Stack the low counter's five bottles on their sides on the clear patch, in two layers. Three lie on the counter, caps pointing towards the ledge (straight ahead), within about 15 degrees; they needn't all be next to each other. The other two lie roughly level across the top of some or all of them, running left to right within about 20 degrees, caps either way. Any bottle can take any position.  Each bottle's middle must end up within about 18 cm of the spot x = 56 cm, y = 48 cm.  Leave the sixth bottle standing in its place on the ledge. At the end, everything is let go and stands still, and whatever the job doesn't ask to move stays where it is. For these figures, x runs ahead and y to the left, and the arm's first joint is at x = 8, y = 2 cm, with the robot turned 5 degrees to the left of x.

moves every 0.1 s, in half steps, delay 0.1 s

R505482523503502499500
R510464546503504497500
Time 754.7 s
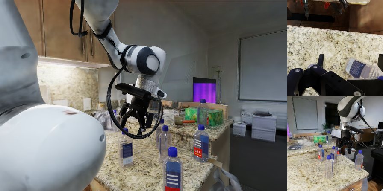C504 R481547387465593492423476559088e450437298

R519462599506510494500
R528468647508516490500
R533484682512524483500
R537500703513532479500
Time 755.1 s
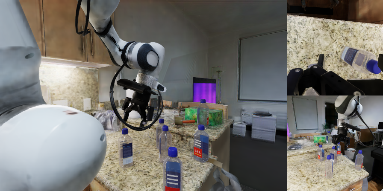C504 R484542398469595497424477561088e451437301

R538512705518542472500
R540514699520548467500
R541514679520552460500
R536512660519554458500
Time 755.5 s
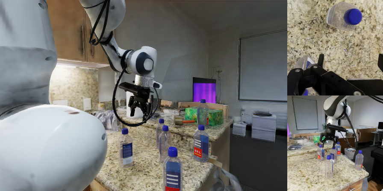C504 R489544430488598513436482575088e456438316

R533510640517556455500
R530510629517558455500
R528510615516558453500
R527512608514560452500
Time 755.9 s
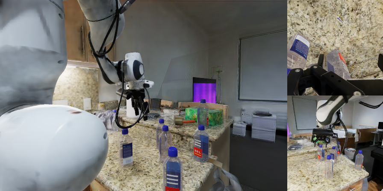C504 R493545445514597520452489587088e459440325

R523512599512560451500
R522512590510560453500
R525512576504562451500
R527510568502562450500
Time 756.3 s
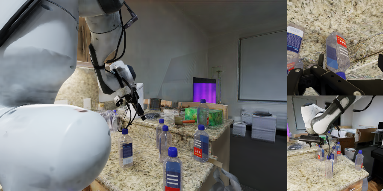C504 R495548456543589516476494597088e460444337

R528508560498564449500
R528510556496564448500
R526512549493564447500
R525516544491562446500
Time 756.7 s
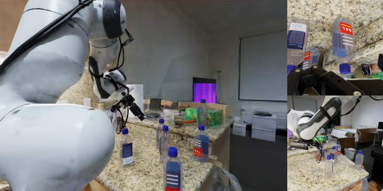C504 R497550461568573494509499600088e457455354

R535528535489558452500
R544538526487552458500
R539530522491538470500
R530516523496522482500
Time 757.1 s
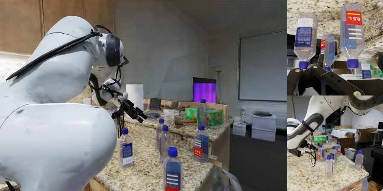C504 R501555463577556471534502594088e453471370

R516500520499512489500
R508486515502508494500
R503480510502504494500
R502482507
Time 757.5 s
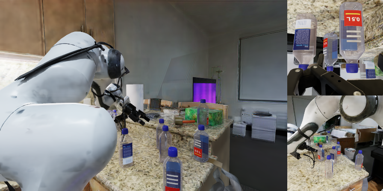C504 R503556465578554468538501592088e453478375

R501490504
hold
R504504501
R504504499
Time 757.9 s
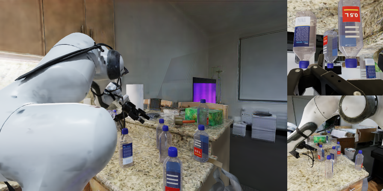C504 R503555465578553467539500592088e452479375

R503502499
hold
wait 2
R525536494499490502500
R551572486499482502500
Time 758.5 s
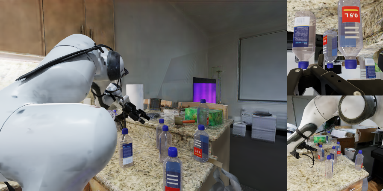C504 R503555466579552467539500592088e453480376

R577594480499478502500
R593600468501478503500
R586578464503484505500
R574556464503488505500
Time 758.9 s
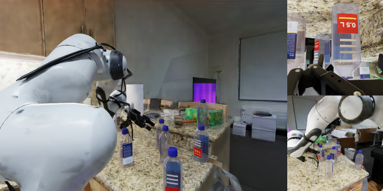C504 R516569464582551474530501595088e456480375

R553530467503490505500
R539516473504492506500
R525508477504494506500
R520504477504496506500
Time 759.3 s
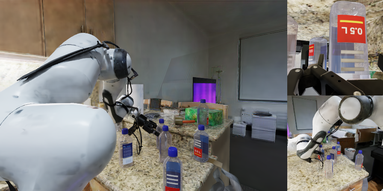C504 R524573462583550475528501596088e459479375

R513502481504496506460
R506502483504496506460
R501502485504496506460
R496504486504496506460
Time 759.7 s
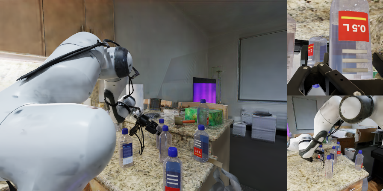C504 R526573461583550476528501596069e460478375

R496504486504496506460
R496504486504496506460
R497504484503498505460
R499506483501498504460
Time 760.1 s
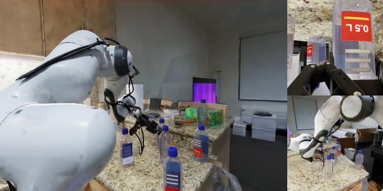C504 R526573462582552478526500597060e460477373

R499508485
R498508489
R497506495
R496504501
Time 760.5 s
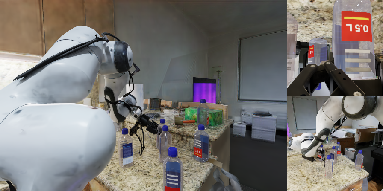C504 R526573459582553478526500597060e461474372

R490482503501498503490
R485458506501498504490
R450440510504486520490
R416428512506476534490
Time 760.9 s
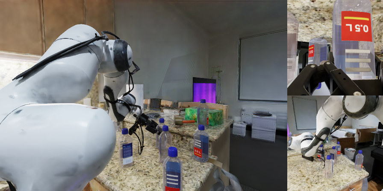C504 R524571460582554480524499597060e461472370

R383432509504466550490
R364438502502460558490
R360450497498458561490
R362464495496456562490
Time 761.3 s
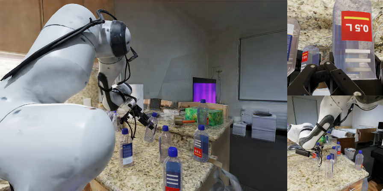C504 R505561465567574497506498600060e460460360

R368478495491456563490
R374488499490454562490
R376496504488454561490
R377502509486454561490
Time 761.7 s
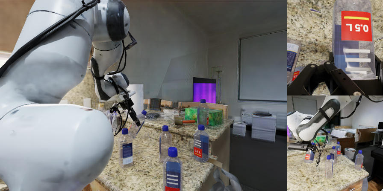C504 R486558465544590506488499599060e461452351

R377508513482454559490
R376512517479452561490
R374516523478452560490
R371522530475454561490
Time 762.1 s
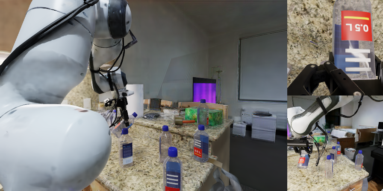C504 R464559464512599505463500593060e463452350

R368534535469454559490
R362542540465454560490
R357554542461452559490
R354564545459454560490
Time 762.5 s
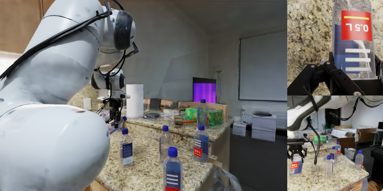C504 R447562464491599492446502584060e465458357

R362578546460456556490
R368590546459460552490
R401598542469470542490
R430600538476480532490
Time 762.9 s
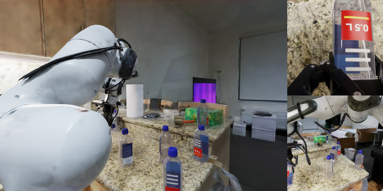C504 R426573466473591468428503569060e465478373

R462588531486490523490
R482572523490494516490
R492544516494496513490
R496522511495496509490
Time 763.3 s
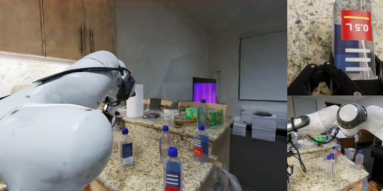C504 R421585469467587463426501567060e463493381

R497508508496494507490
R494504504496494507490
R495504503496494507490
R494508500494496504490
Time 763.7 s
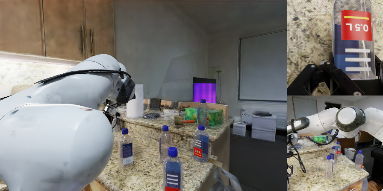C504 R421585470467587462425501567060e462496382

R496510505496498505490
R502502513
R508490520
R510480520
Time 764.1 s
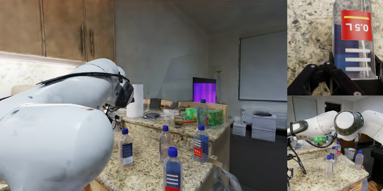C504 R420589468466584459424501565060e461499383

R509480516
R506486508
R502496501
R499502496
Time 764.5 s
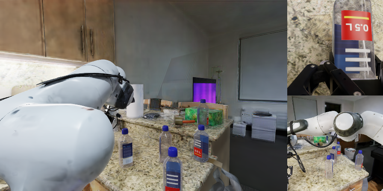C504 R421586471465585461425499566060e461500383

R500504494
R500502494
R502502494
R502502494
R501502496
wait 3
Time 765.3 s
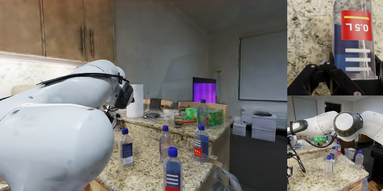C504 R421587470465585460425500566060e460500383

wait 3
R502506501
R502518501
R500522500
R499524502
R499518504502500501514
R498512506502500501514
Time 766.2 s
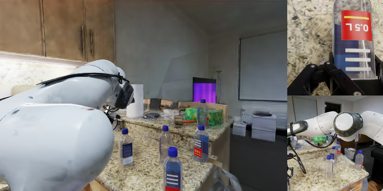C504 R421589469466585460425501566060e461500383

R498510506502500501514
R497508508502500501507
R497508508
R497508508
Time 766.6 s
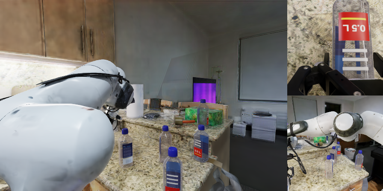C504 R421589469466585460425501566074e461500383

R498508506
R498508506
R499508504
R499506504
R499504504
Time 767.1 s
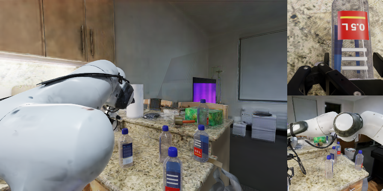C504 R421590470466585460425501566074e461500383

R499470504
R499436504
R511412506506502496500
R520392503509504492500
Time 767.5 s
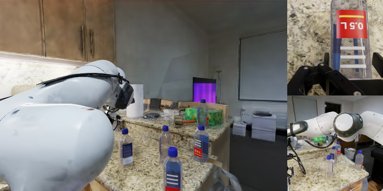C504 R421588471466586462425500566074e461499383

R549402498520510477500
R578422493531518464500
R598446474537524453515
R608462448538526445515
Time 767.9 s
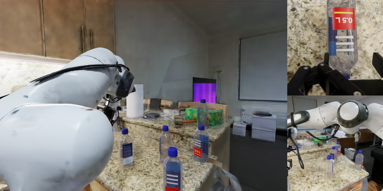C504 R427576478471593476428495569075e462487378

R604472413537526441512
R594482380533526439500
R579494343529526438500
R566504318525528439500
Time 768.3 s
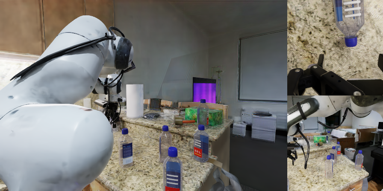C504 R441567481494600504436493577089e461466365

R557506300525528439500
R550492302529528440500
R542466309535528440500
R535446317539526441500
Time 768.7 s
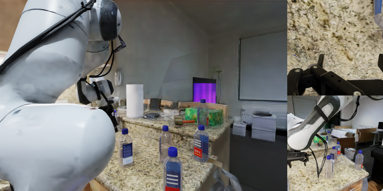C504 R450568460527595515445502584089e454450348

R521436315539526441500
R514432308538526439500
R510430303534526438500
R504428303535524436500
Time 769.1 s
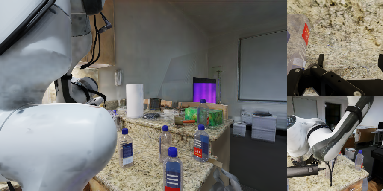C504 R452563436556579524457503590089e448441330

R515444336531518445500
R529462371527514452500
R535474423521508469500
R532478462515506482500
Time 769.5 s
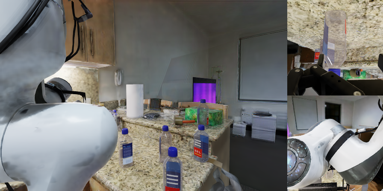C504 R452559410577558526466503594089e445438318

R523478489512502489500
R515474499509500492500
R511474499509500492500
R511476499508500494500
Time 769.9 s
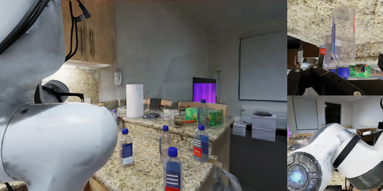C504 R454559409579556526467502595089e445438316

R507480498506500496500
R505488497
R503494499
hold
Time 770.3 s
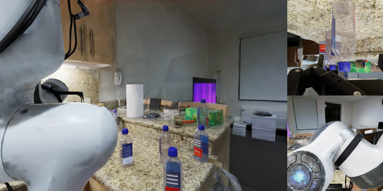C504 R455556409580553528467500595089e445438315

hold
hold
hold
hold
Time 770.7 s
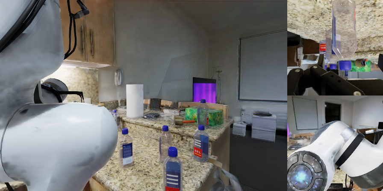C504 R455556409580553527468500595089e445438314

hold
hold
hold
hold
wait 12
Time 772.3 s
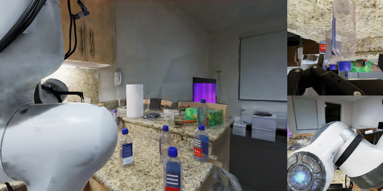C504 R455556409580553527467500595089e445438315

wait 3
R525534506
R552568514
R576588519
R591598518
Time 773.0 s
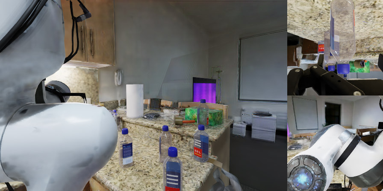C504 R458559411580553528467500594089e445439318

R583582516
R571562514
R555538512
R542522514
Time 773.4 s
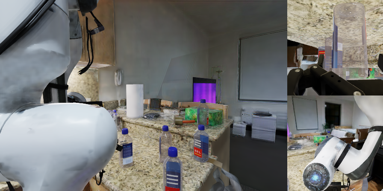C504 R471571414581553527467502595089e447441329

R533512513
R527508513
R518506508504500501460
R509506505504500501460
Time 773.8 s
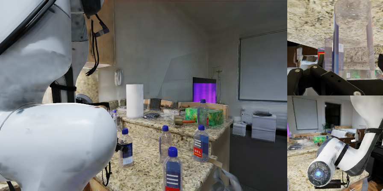C504 R476573415581553527467502595085e448442331

R503506503503500503460
R501504503503500503460
R501504503503500503460
R502504501503500503460
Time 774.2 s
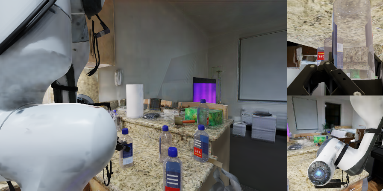C504 R476573416581553527467501595061e449442331

R502504501501500503460
R501504498501500503460
R499504497
R499504496
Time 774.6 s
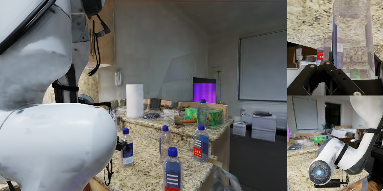C504 R477573416580553528467500595061e449442331

R497504495
R497504495
R497480495
R497458497
R485440508494494519490
R475424519487488532490
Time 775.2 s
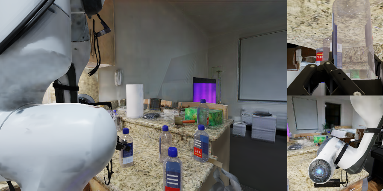C504 R476572417578555528467499594060e449441328

R466428533478482545490
R461438542476478551490
R456458548474476552490
R451478551469474553490
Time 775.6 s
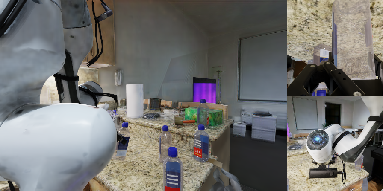C504 R469565424558577528460498592060e451438320

R447492556467474552490
R444502559465472554490
R443512563463472553490
R440520566461470552490
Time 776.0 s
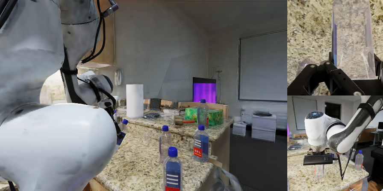C504 R463564430534592521452498588060e453439320

R435528567459470554490
R431532565457468553490
R428534562452468553490
R424532563450468553490
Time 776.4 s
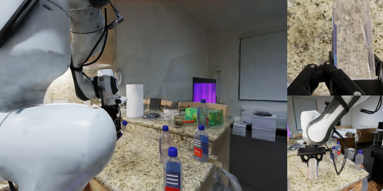C504 R456567440504600506442498581060e454443334

R417534563448468554490
R410534565447468556490
R408544566447468558490
R408552566447468558490
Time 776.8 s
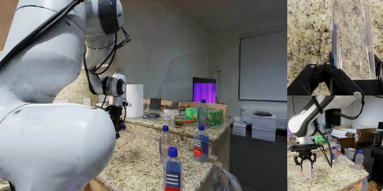C504 R450571447486598485434502575060e457452350

R421562553458474549490
R433568543468480540490
R445558526480486529490
R450542510486488523490
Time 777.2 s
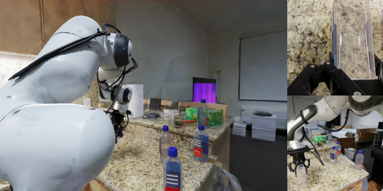C504 R444585455471589465428503569060e461470369

R453512501492490518490
R455488495492492516490
R458474492493492515490
R459474490493492515490
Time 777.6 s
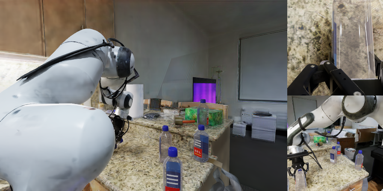C504 R443589457470589464427503568060e462477373

R460476486493492515490
R458478486493492515490
R467482487494494513490
R478488490495496509490
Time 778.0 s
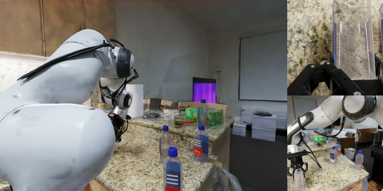C504 R440587456468587463426501567060e462477373

R492494493496498505490
R499498496
hold
hold
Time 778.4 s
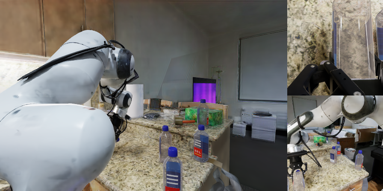C504 R438586455465585460425500566060e462477374

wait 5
R500510500
R500520500
R500524500
R499528502
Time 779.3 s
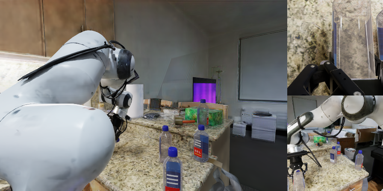C504 R438587455465585460425500566060e462478374

R501522504503500499514
R502516507503500499514
R501510509505500497514
R501508511505500497507
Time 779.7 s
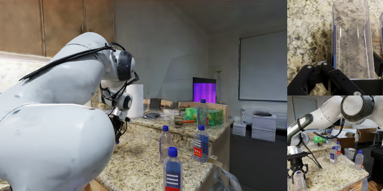C504 R438589454465584459425501566070e462479375

R501508509
R501508509
R502508507
R501506504
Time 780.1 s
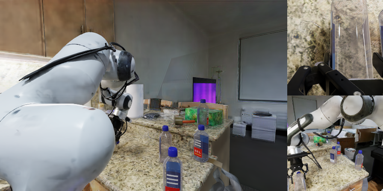C504 R438589455465585460425500566074e462479375

R500506500
R501504498
R503502497
R506470496
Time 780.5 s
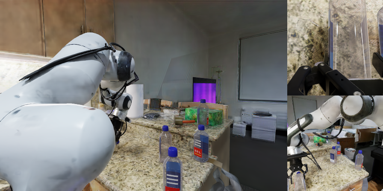C504 R438590456465585461425500566074e462479375

R506438496
R515410492504504495500
R523388487508508490500
R549390468518522479500
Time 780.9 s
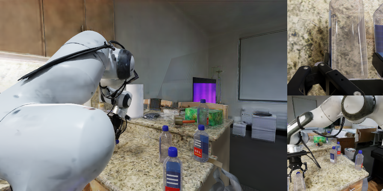C504 R439583458466587464425498566074e462474371

R568404449524534468500
R583426435531544458515
R588442420531548451515
R586454415531548447512
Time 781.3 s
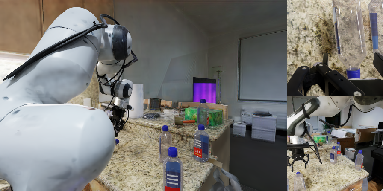C504 R450572458477596483437498577087e460460360

R580458413529548446500
R576462418529548445500
R575462422527550446500
R573462428525550445500
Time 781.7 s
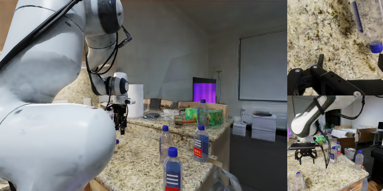C504 R461568452500600499452501588089e456449346

R574462432523550444500
R574462438521548444500
R574462443519548443500
R576462445517548443500
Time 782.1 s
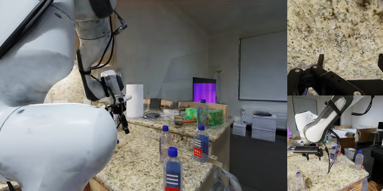C504 R472564445530595506473502596089e454444337

R580460445512550441500
R586456447508550439500
R589454450506550439500
R594454454502548437500
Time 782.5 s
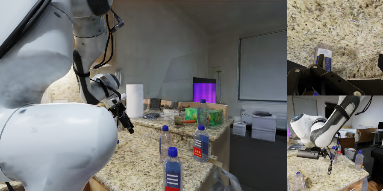C504 R485560436560580499498502600089e452443336

R598456461498548436500
R601476469497542442500
R603494476496538448500
R576502488499526466500
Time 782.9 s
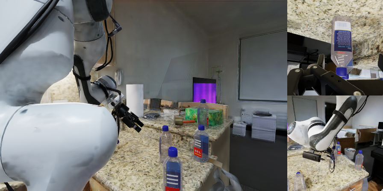C504 R497556429576563486517502599089e451445340

R549500500501516477500
R523490506503510486500
R511482506503506491500
R507480504503506491500
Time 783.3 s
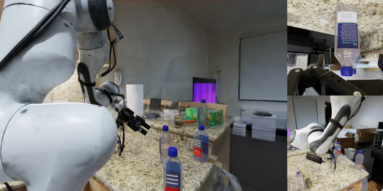C504 R504559428580556479524502597089e451448346

R507480504503506492500
R505486504502504494500
R503494503
hold
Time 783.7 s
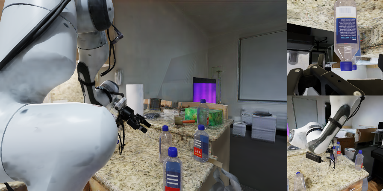C504 R504556428582554478526500597089e451449346

hold
hold
hold
hold
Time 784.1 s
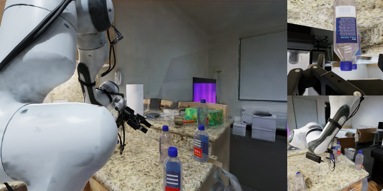C504 R505556428582553478526500597089e451449347

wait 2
R523534493
R549570487
R572590480
R586600476
R582584475
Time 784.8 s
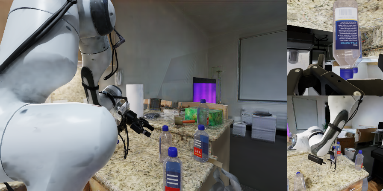C504 R511563427583551477526500596089e451451350

R573564476
R555542481503498505500
R543528485503498505500
R532522488504498506500
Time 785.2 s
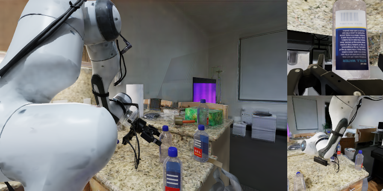C504 R523571424583550476527501596089e455454354

R525518487504496506500
R517518489504496508460
R508516490504498508460
R503514491504498508460
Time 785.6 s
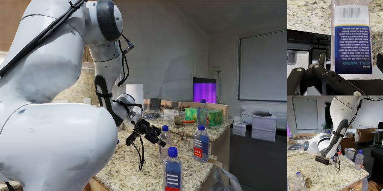C504 R526572424583550477527500596080e456454355

R500514494504498508460
R498514493504498508460
R498514493504498508460
R498514493504498508460
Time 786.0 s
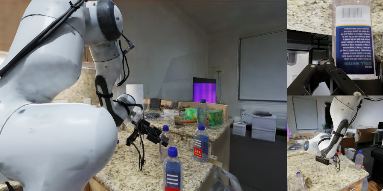C504 R526572424583550477527500596059e456454354

R498514493502498507460
R496514492502498507490
R496514492503498505490
R496514492503498505490
R496514492503498505490
R492490493503496510490
R487466494502494511490
R460448501506482527490
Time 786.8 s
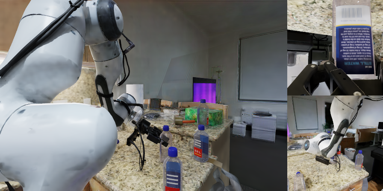C504 R527572424583551478526500596059e456453353

R434430507507472542490
R411428508507462555490
R399430504505458561490
R395442498502456564490
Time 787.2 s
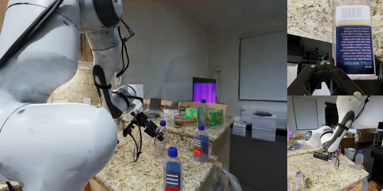C504 R519565429575566490514499599059e457447343

R396456496499454565490
R398470497495454564490
R401480500492454561490
R401488505490452560490
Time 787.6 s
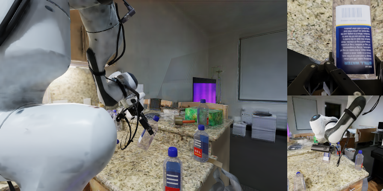C504 R503559431547588504491500600059e458441329

R402494509488452559490
R405502512484452558490
R406504515483452557490
R407508519479452556490
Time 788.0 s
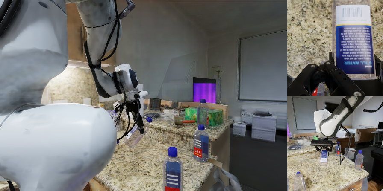C504 R490560433521598506472500596059e458440326

R408514524474452557490
R406526529471452555490
R404536533467452554490
R401550536463450553490
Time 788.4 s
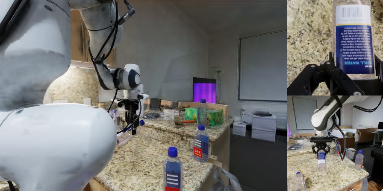C504 R476562434491599495450500587059e458443334

R398558539461450552490
R397572541461454552490
R401582542460456550490
R424588538470466538490
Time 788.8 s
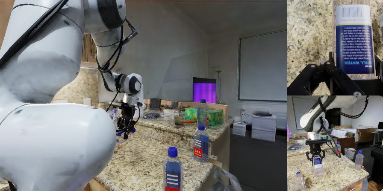C504 R462571436474592472432503573059e459452350

R446588534478476528490
R466572524487486521490
R475554517492492516490
R481524513495494515490
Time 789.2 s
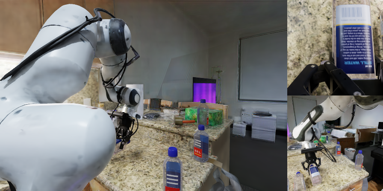C504 R458586439470587462426504567059e461463363

R482502511498496512490
R482488511498498512490
R480484508498498512490
R479486506498498512490
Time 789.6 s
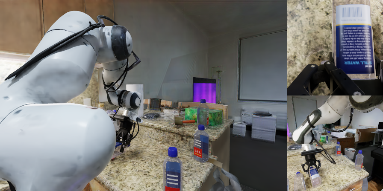C504 R458588440469587462426503567059e461465365

R478488503498498512490
R482490502499498508490
R491496501498498506490
R496498501
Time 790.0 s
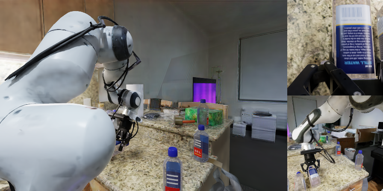C504 R456586440466586461425500566059e462466366

hold
hold
hold
hold
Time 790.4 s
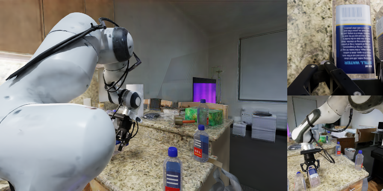C504 R456586440465585460425500566059e462467366

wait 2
R501510498
R501520498
R501524498
R500526500
R501520503503500499514
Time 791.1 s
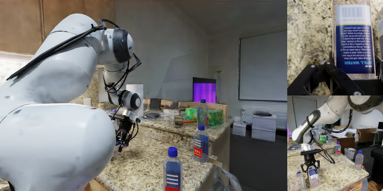C504 R456588439465585460425500566059e462467367

R502514507503500499514
R501510509505500497514
R501508509505500497507
R501508509
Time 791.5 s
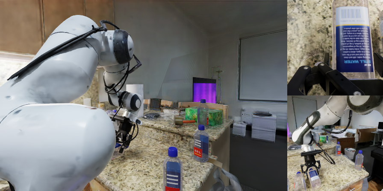C504 R455589439465584459425501566073e462468367

R501508509
R502508507
R501506503
R500504500
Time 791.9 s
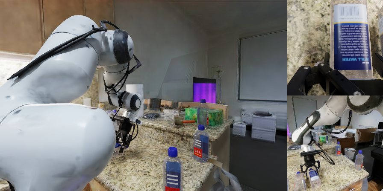C504 R456590440465585461425500566073e462468367

R501502498
R501502496
R501470496
R501438496
R509412492504502495500
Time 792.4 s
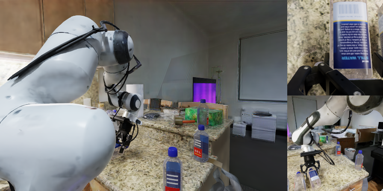C504 R456589441466586461425500566073e462467366

R517392487507504492500
R545390473520510477500
R572398457529516463500
R590416446539520454515
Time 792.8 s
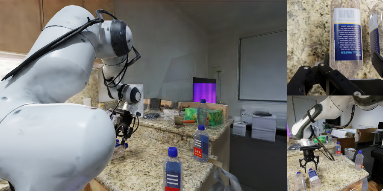C504 R459578444469590469425497567073e461461361

R592428434543522449515
R590438429543522447512
R588446427543522447500
R588450428545522448500
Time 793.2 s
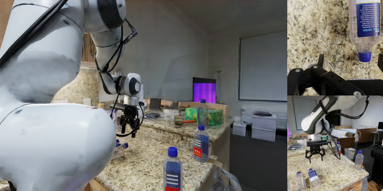C504 R476568441495600495432500573088e459447342

R591454432545524450500
R595454433545524450500
R597456434543524449500
R602456437543522449500
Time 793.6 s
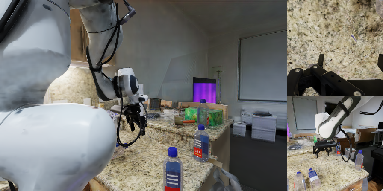C504 R492563435524596516439502579088e458440327

R600460441539522452500
R577468452531518466500
R585468455531516466500
R563472469524512474500
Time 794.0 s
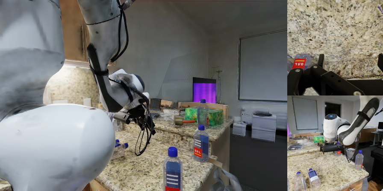C504 R506560428546584527446503584088e459438319

R588466464529516465500
R619464456531518460500
R653460446533520452500
R675464439527518457500
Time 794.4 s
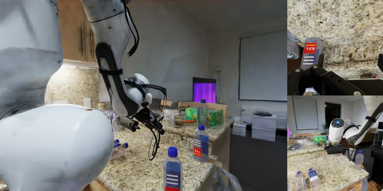C504 R521557423563570534451502587088e461438317

R681468441524516462500
R662486460517514474500
R643504483513510481500
R597506506510508489500
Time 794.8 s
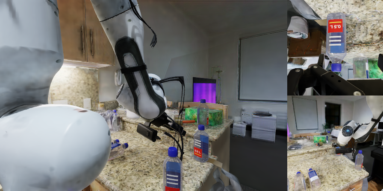C504 R543555414574557536456501590088e463439318

R564504517507504492500
R538500519506504496500
R526492515506502496500
R521488512506502496500
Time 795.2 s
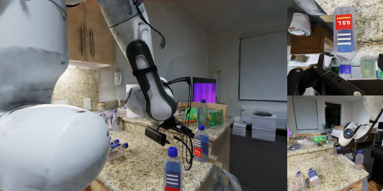C504 R548558415575556535457501590088e466440322

R520486511506502496500
R518488508504502495500
R516492503
R511498499
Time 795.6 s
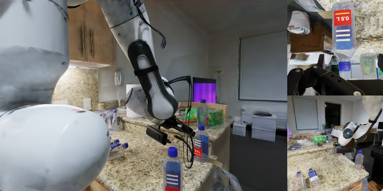C504 R550556416576554536457500590088e466440323

R505502497
hold
hold
hold
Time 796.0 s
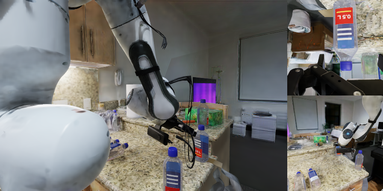C504 R551556416577553536458500591088e467440324

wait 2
R521534512500498500500
R547568522500494500500
R569588532
R583598541
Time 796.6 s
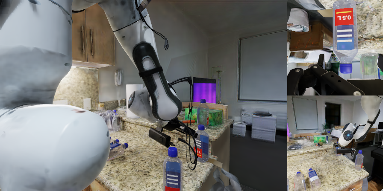C504 R555561418577552538456500590088e469443329

R580584544
R571566547499496504500
R557546543500496506500
R544532538500496506500e549532529
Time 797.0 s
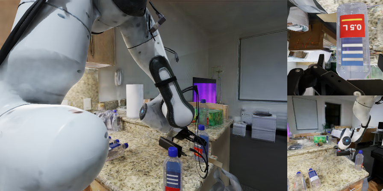C504 R566570422578551537456501590088e476448340

R534520531500498506500e544524513
R525514525500498506500
R513508517498496506460
R504506512496496505460
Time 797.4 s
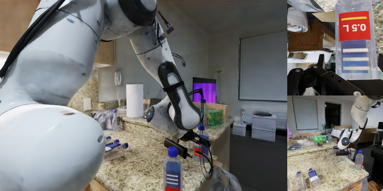C504 R572573425577551538457499590087e481452343

R495506509496494505460
R493506508496494505460
R492506506496496505460
R492506504496496505460
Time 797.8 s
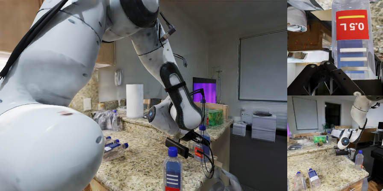C504 R573573426577551538456499590060e482453344

R492506504496496505460
R493506502497498503460
R494506500
R494506498
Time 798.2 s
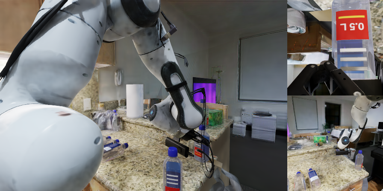C504 R572573427576552539455499589060e482453343

R494506498
R496506499
R490484499
R484462499
R448444504498504506490
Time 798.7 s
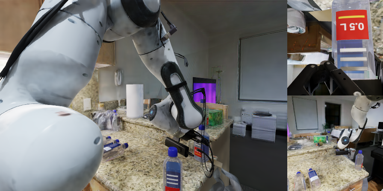C504 R572573427576553539454500589060e482452343

R417424508498506506490
R375410513496510507490
R344404511496512507490
R325408504494516513490
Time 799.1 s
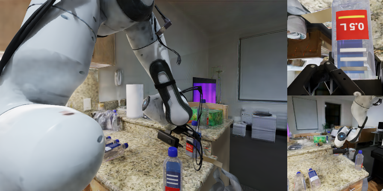C504 R560567432573559536457499590060e477449340

R323414493491520514490
R327426481487526519490
R329438476484532522490
R331450474483536530490
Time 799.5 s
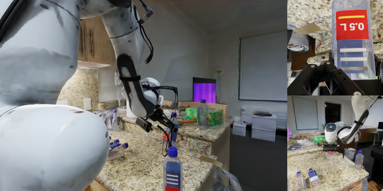C504 R532558438567569528464497593060e466443333

R331458476481540536490
R336468480484542541490
R342472486485544545490
R350478493488544547490
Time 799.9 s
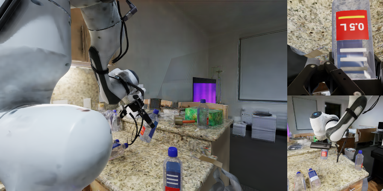C504 R504553440554583513482496598060e459441329

R356484495488546549490
R359492499491546550490
R360500501493546552490
R362508502495546553490
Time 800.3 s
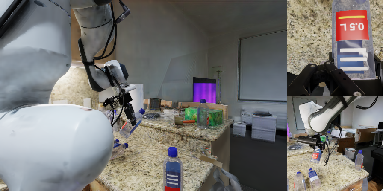C504 R480551442530595504503495600060e456441330

R365512500497546554490
R365516500499548552490
R363518500502548551490
R364520502508550551490
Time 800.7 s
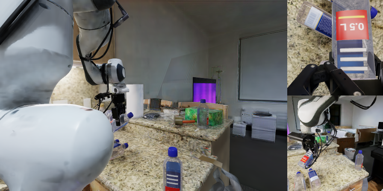C504 R460552446502600504524496597060e456442332

R364526502510550550490
R367534495513550549490
R369540489516550548490
R375550487517546544490
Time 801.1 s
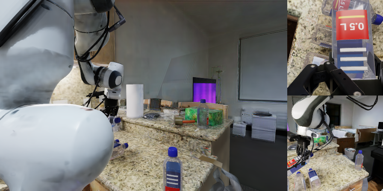C504 R438555452474595518548496587060e454442333

R383558484517542542490
R412568479513530530490
R439576475506522519490
R466572476501512511490
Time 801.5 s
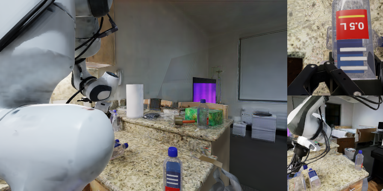C504 R424562453463587533563497578060e453443335

R479566480497506508490
R484544484496502505490
R486524485494500504490
R484508486494500504490
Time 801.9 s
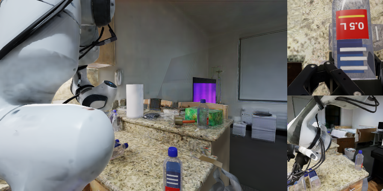C504 R423571452463585536566497575060e453445339

R481498487496500505490
R480496489496500505490
R480498489496500505490
R483498488496498505490
R485498489
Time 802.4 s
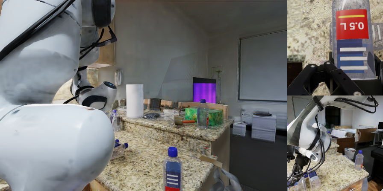C504 R423572451462585536566498575060e453445340

R489498490
R494496492
R499496496
R501496496
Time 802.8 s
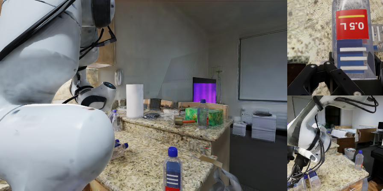C504 R421572450461585534565500576060e452445340

R503494499
R504496499
R504496499
hold
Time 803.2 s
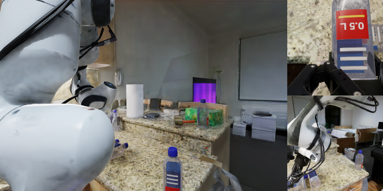C504 R421572450460585534565500576060e452445340

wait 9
R501512498
R501522498
R500526500
R499528502
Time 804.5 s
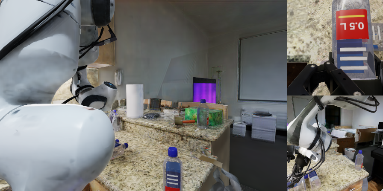C504 R421572450460585534566501576060e452445340

R500524506503500499514
R499520508503500499514
R501514511503500497514
R501512511505500497507
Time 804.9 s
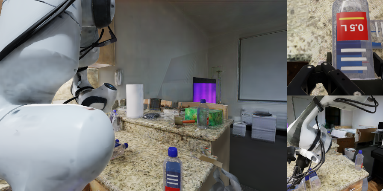C504 R421574449460586533566502575074e452445340

R500512513
R500512513
R501512511
R499508510
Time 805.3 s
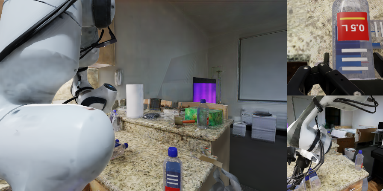C504 R421575449461585534566500575074e452446341

R499504508
R499500508
R499496508
R502464507
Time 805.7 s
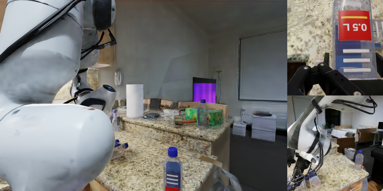C504 R421576450461585535566499575074e452446342

R503434503
R512414489495498496500
R519402470489498494500
R552412427475496481500
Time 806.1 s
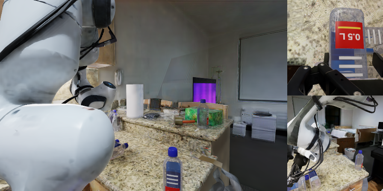C504 R421569453462585536565497576074e452445339

R585428387465496467500
R617452354457496454515
R632468334453498446515
R637478327450498441512
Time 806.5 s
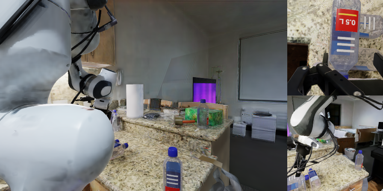C504 R433559441476595519559499581087e452440327

R636484329451500439500
R636484337454500438500
R636484341457500435500
R637482346459498433500
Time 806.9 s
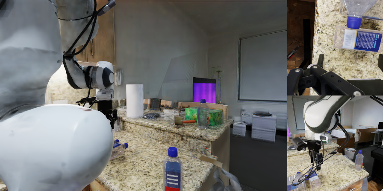C504 R451558421504600496555501584089e450438318

R636480350460498431500
R634478349462496432500
R635476352464496431500
R637474350467496430500
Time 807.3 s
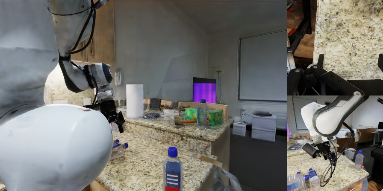C504 R466558405531593479551503586089e449437314

R642472350468494428500
R644472348469494428500
R647472347471494429500
R635484364478494440500
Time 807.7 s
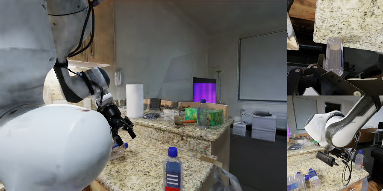C504 R487557384562570464547504588089e448437312

R624496384487496451500
R586494420494498466500
R557486450500500477500
R532480473503500484500
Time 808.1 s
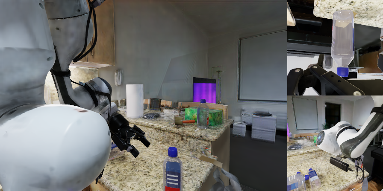C504 R499559371573556460545505589089e448437311

R524478485506500487500
R522478486506500487500
R522478486506500487500
R520480484503500491500
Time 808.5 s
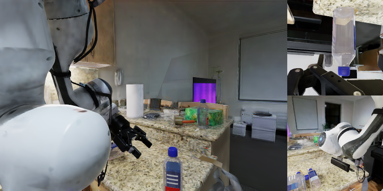C504 R500558371574555461545502589089e448437311

R513484486503500492500
R508490490
R504496495
hold
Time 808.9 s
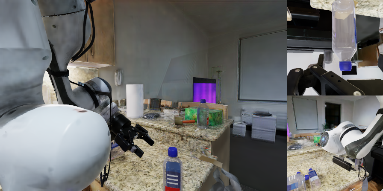C504 R502556369576553462545499589089e447437308

hold
R499504504
R499504504
R499504504
R499504504
R499504504
R499504504
R499504504
R499504504
R499502504
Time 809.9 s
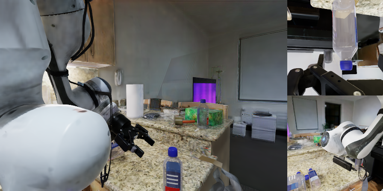C504 R502556369576553462545499589089e447437308

R499502504
R499500504
R499498504
hold
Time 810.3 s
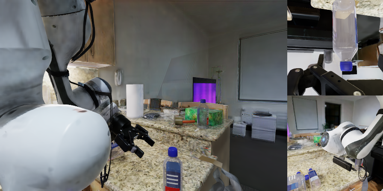C504 R502556369576553462545500589089e447437308

hold
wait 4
R523534487
R546570476
R565590465
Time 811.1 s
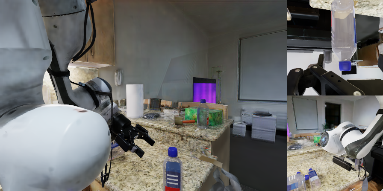C504 R503557369576552462545499589089e448437309

R574602456
R570588456500502506500
R560568461502502507500
R546548469504500506500
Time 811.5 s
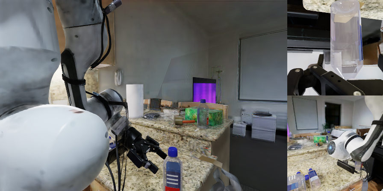C504 R516569363577551460546501589089e454438318

R537534477504500506500
R528524480504498506500
R521520482504498506500
R511516485504498506460
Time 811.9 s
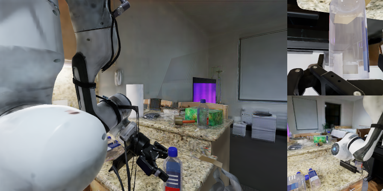C504 R522571361576551460546501589089e456438321

R504516489504498506460
R497514490504498506460
R496514492505498504460
R496514492505500504460
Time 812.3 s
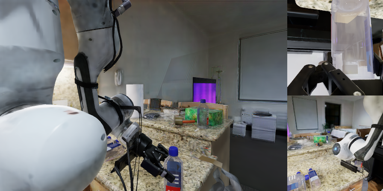C504 R523572360577551460546501589062e457439321

R494514492504500506460
R494514492504500506460
R494514492504498506460
R494514492504498506490
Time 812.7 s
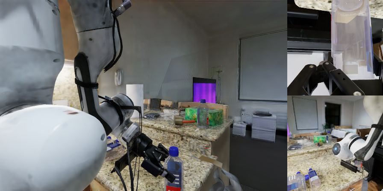C504 R523572360577551460546500589062e457438321

R492514491503498505490
R492514491503500505490
R492514491
R489492496504500508490
R485470501506500508490
R460454531511502523490
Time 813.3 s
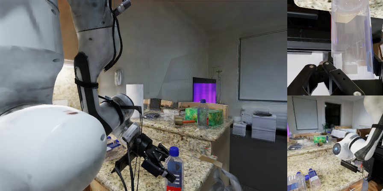C504 R523572360577551461546500589062e456438319

R437440561516504533490
R413434599524506546490
R397432630530504555490
R389442642534504560490
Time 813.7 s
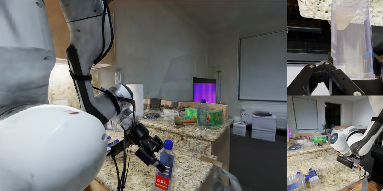C504 R514567369565566463550499587062e452437312

R389452642534504562490
R390464638536506563490
R390472636536506563490
R391478634536506563490
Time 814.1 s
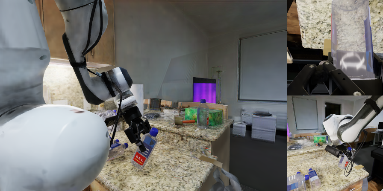C504 R496560392537590477555498583062e451437307

R390482636536504561490
R390488638536504561490
R389492640539504560490
R386496643539504560490
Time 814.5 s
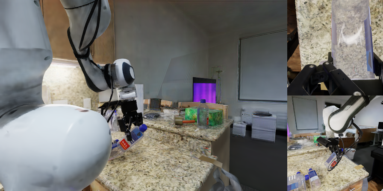C504 R481558410508600496560498580062e453437309

R385500645539504560490
R382506650540504558490
R380510654542504557490
R390524642538504549490
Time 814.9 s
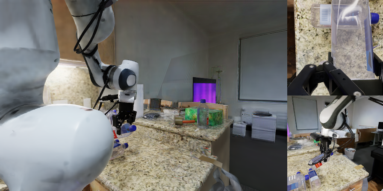C504 R467558428483597516564499577062e455438316

R401534631534502543490
R427550598526500530490
R446562572518498521490
R461560548511496512490
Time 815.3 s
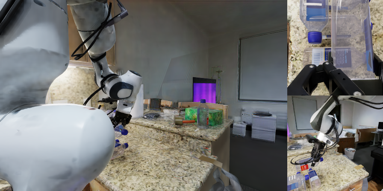C504 R456563443465588532567500574062e456440328

R469554534506496506490
R472530526505496504490
R473510525505496504490
R471496522507496504490
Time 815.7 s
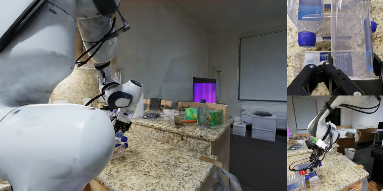C504 R455573446463587533567501574062e457443336

R472488520507496504490
R473488518507496504490
R473490516505496504490
R477492513503496503490
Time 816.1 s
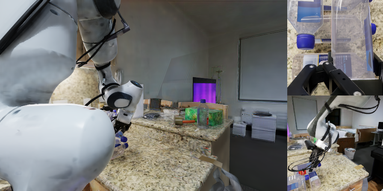C504 R454572447463586534567500574062e457444337

R484496509
R492500504
hold
hold
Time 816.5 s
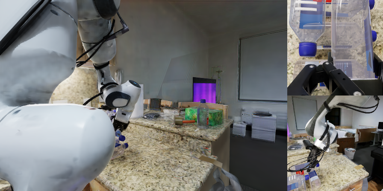C504 R452571448461586534566499575062e457444337

hold
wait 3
R501508498
R501518498
R501522498
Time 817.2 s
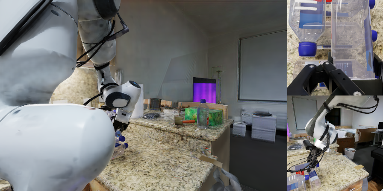C504 R452572448461586534566500575062e457444338

R503522499
R502516501500500500514
R503508503502500501513
R503504503503502499513
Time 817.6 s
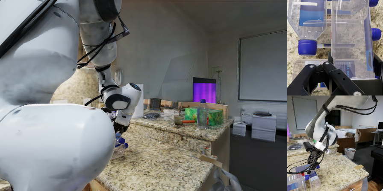C504 R451575448460585534565501576066e457445339

R504502501501502498506
R504502501
R504502501
R504502501
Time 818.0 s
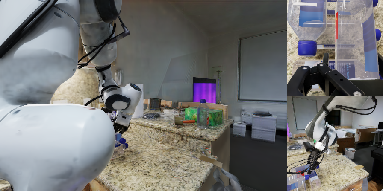C504 R451575448460585534565500576075e457445339

R504502501
hold
hold
hold
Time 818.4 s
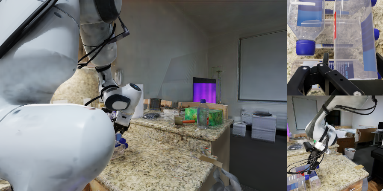C504 R452575448461585535566500575075e457445339

R501470498
R501440498
R500410494
R496386488497500501500
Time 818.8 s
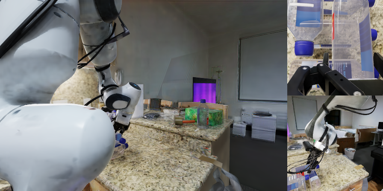C504 R452573450462586535566499575075e457444338

R494356468492500497513
R495338454485500493513
R497340435481500487510
R498350425479502482500
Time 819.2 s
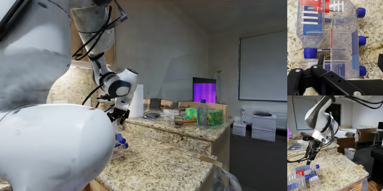C504 R452555449466588532565498576088e456440328

R499398434483502488500
R500444449487504494500
R501480465490502499500
R501502471491502501500
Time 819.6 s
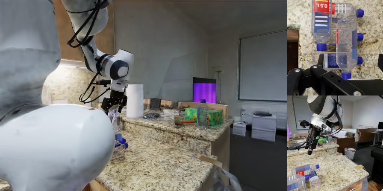C504 R452539444472592528565497576089e454437315

R503506473491502501500
R502504475493502502500
R501502479
R501498485
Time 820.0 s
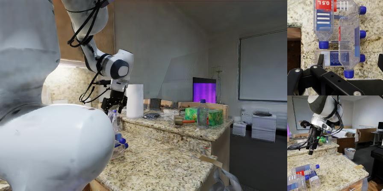C504 R452540442472593525566499575089e454437315

R499494489
R501492492
R500494494
R499496497
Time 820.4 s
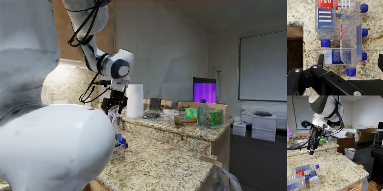C504 R452539441472593525566500575089e454437314

hold
hold
hold
R497502503
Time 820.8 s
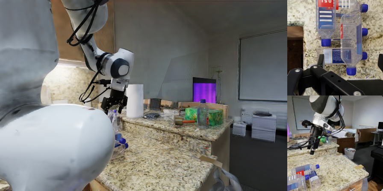C504 R452539440472593525566500575089e453437313

hold
hold
hold
hold
hold
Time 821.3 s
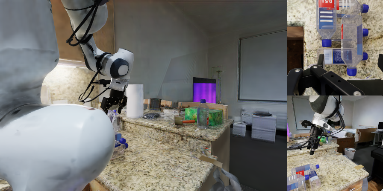C504 R452539440472593525566500575089e453437313

hold
hold
hold
hold
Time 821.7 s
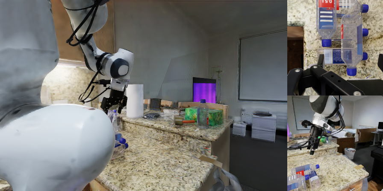C504 R452539440472593525566500575089e453437313

hold
hold
hold
hold
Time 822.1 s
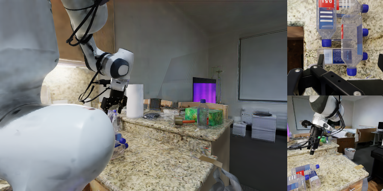C504 R452539440472593525566500575089e453437313

hold
hold
hold
hold
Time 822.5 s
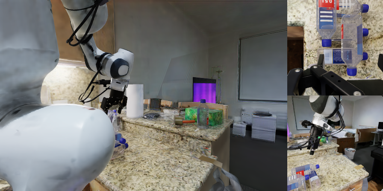C504 R452539440472593525566500575089e453437313

done
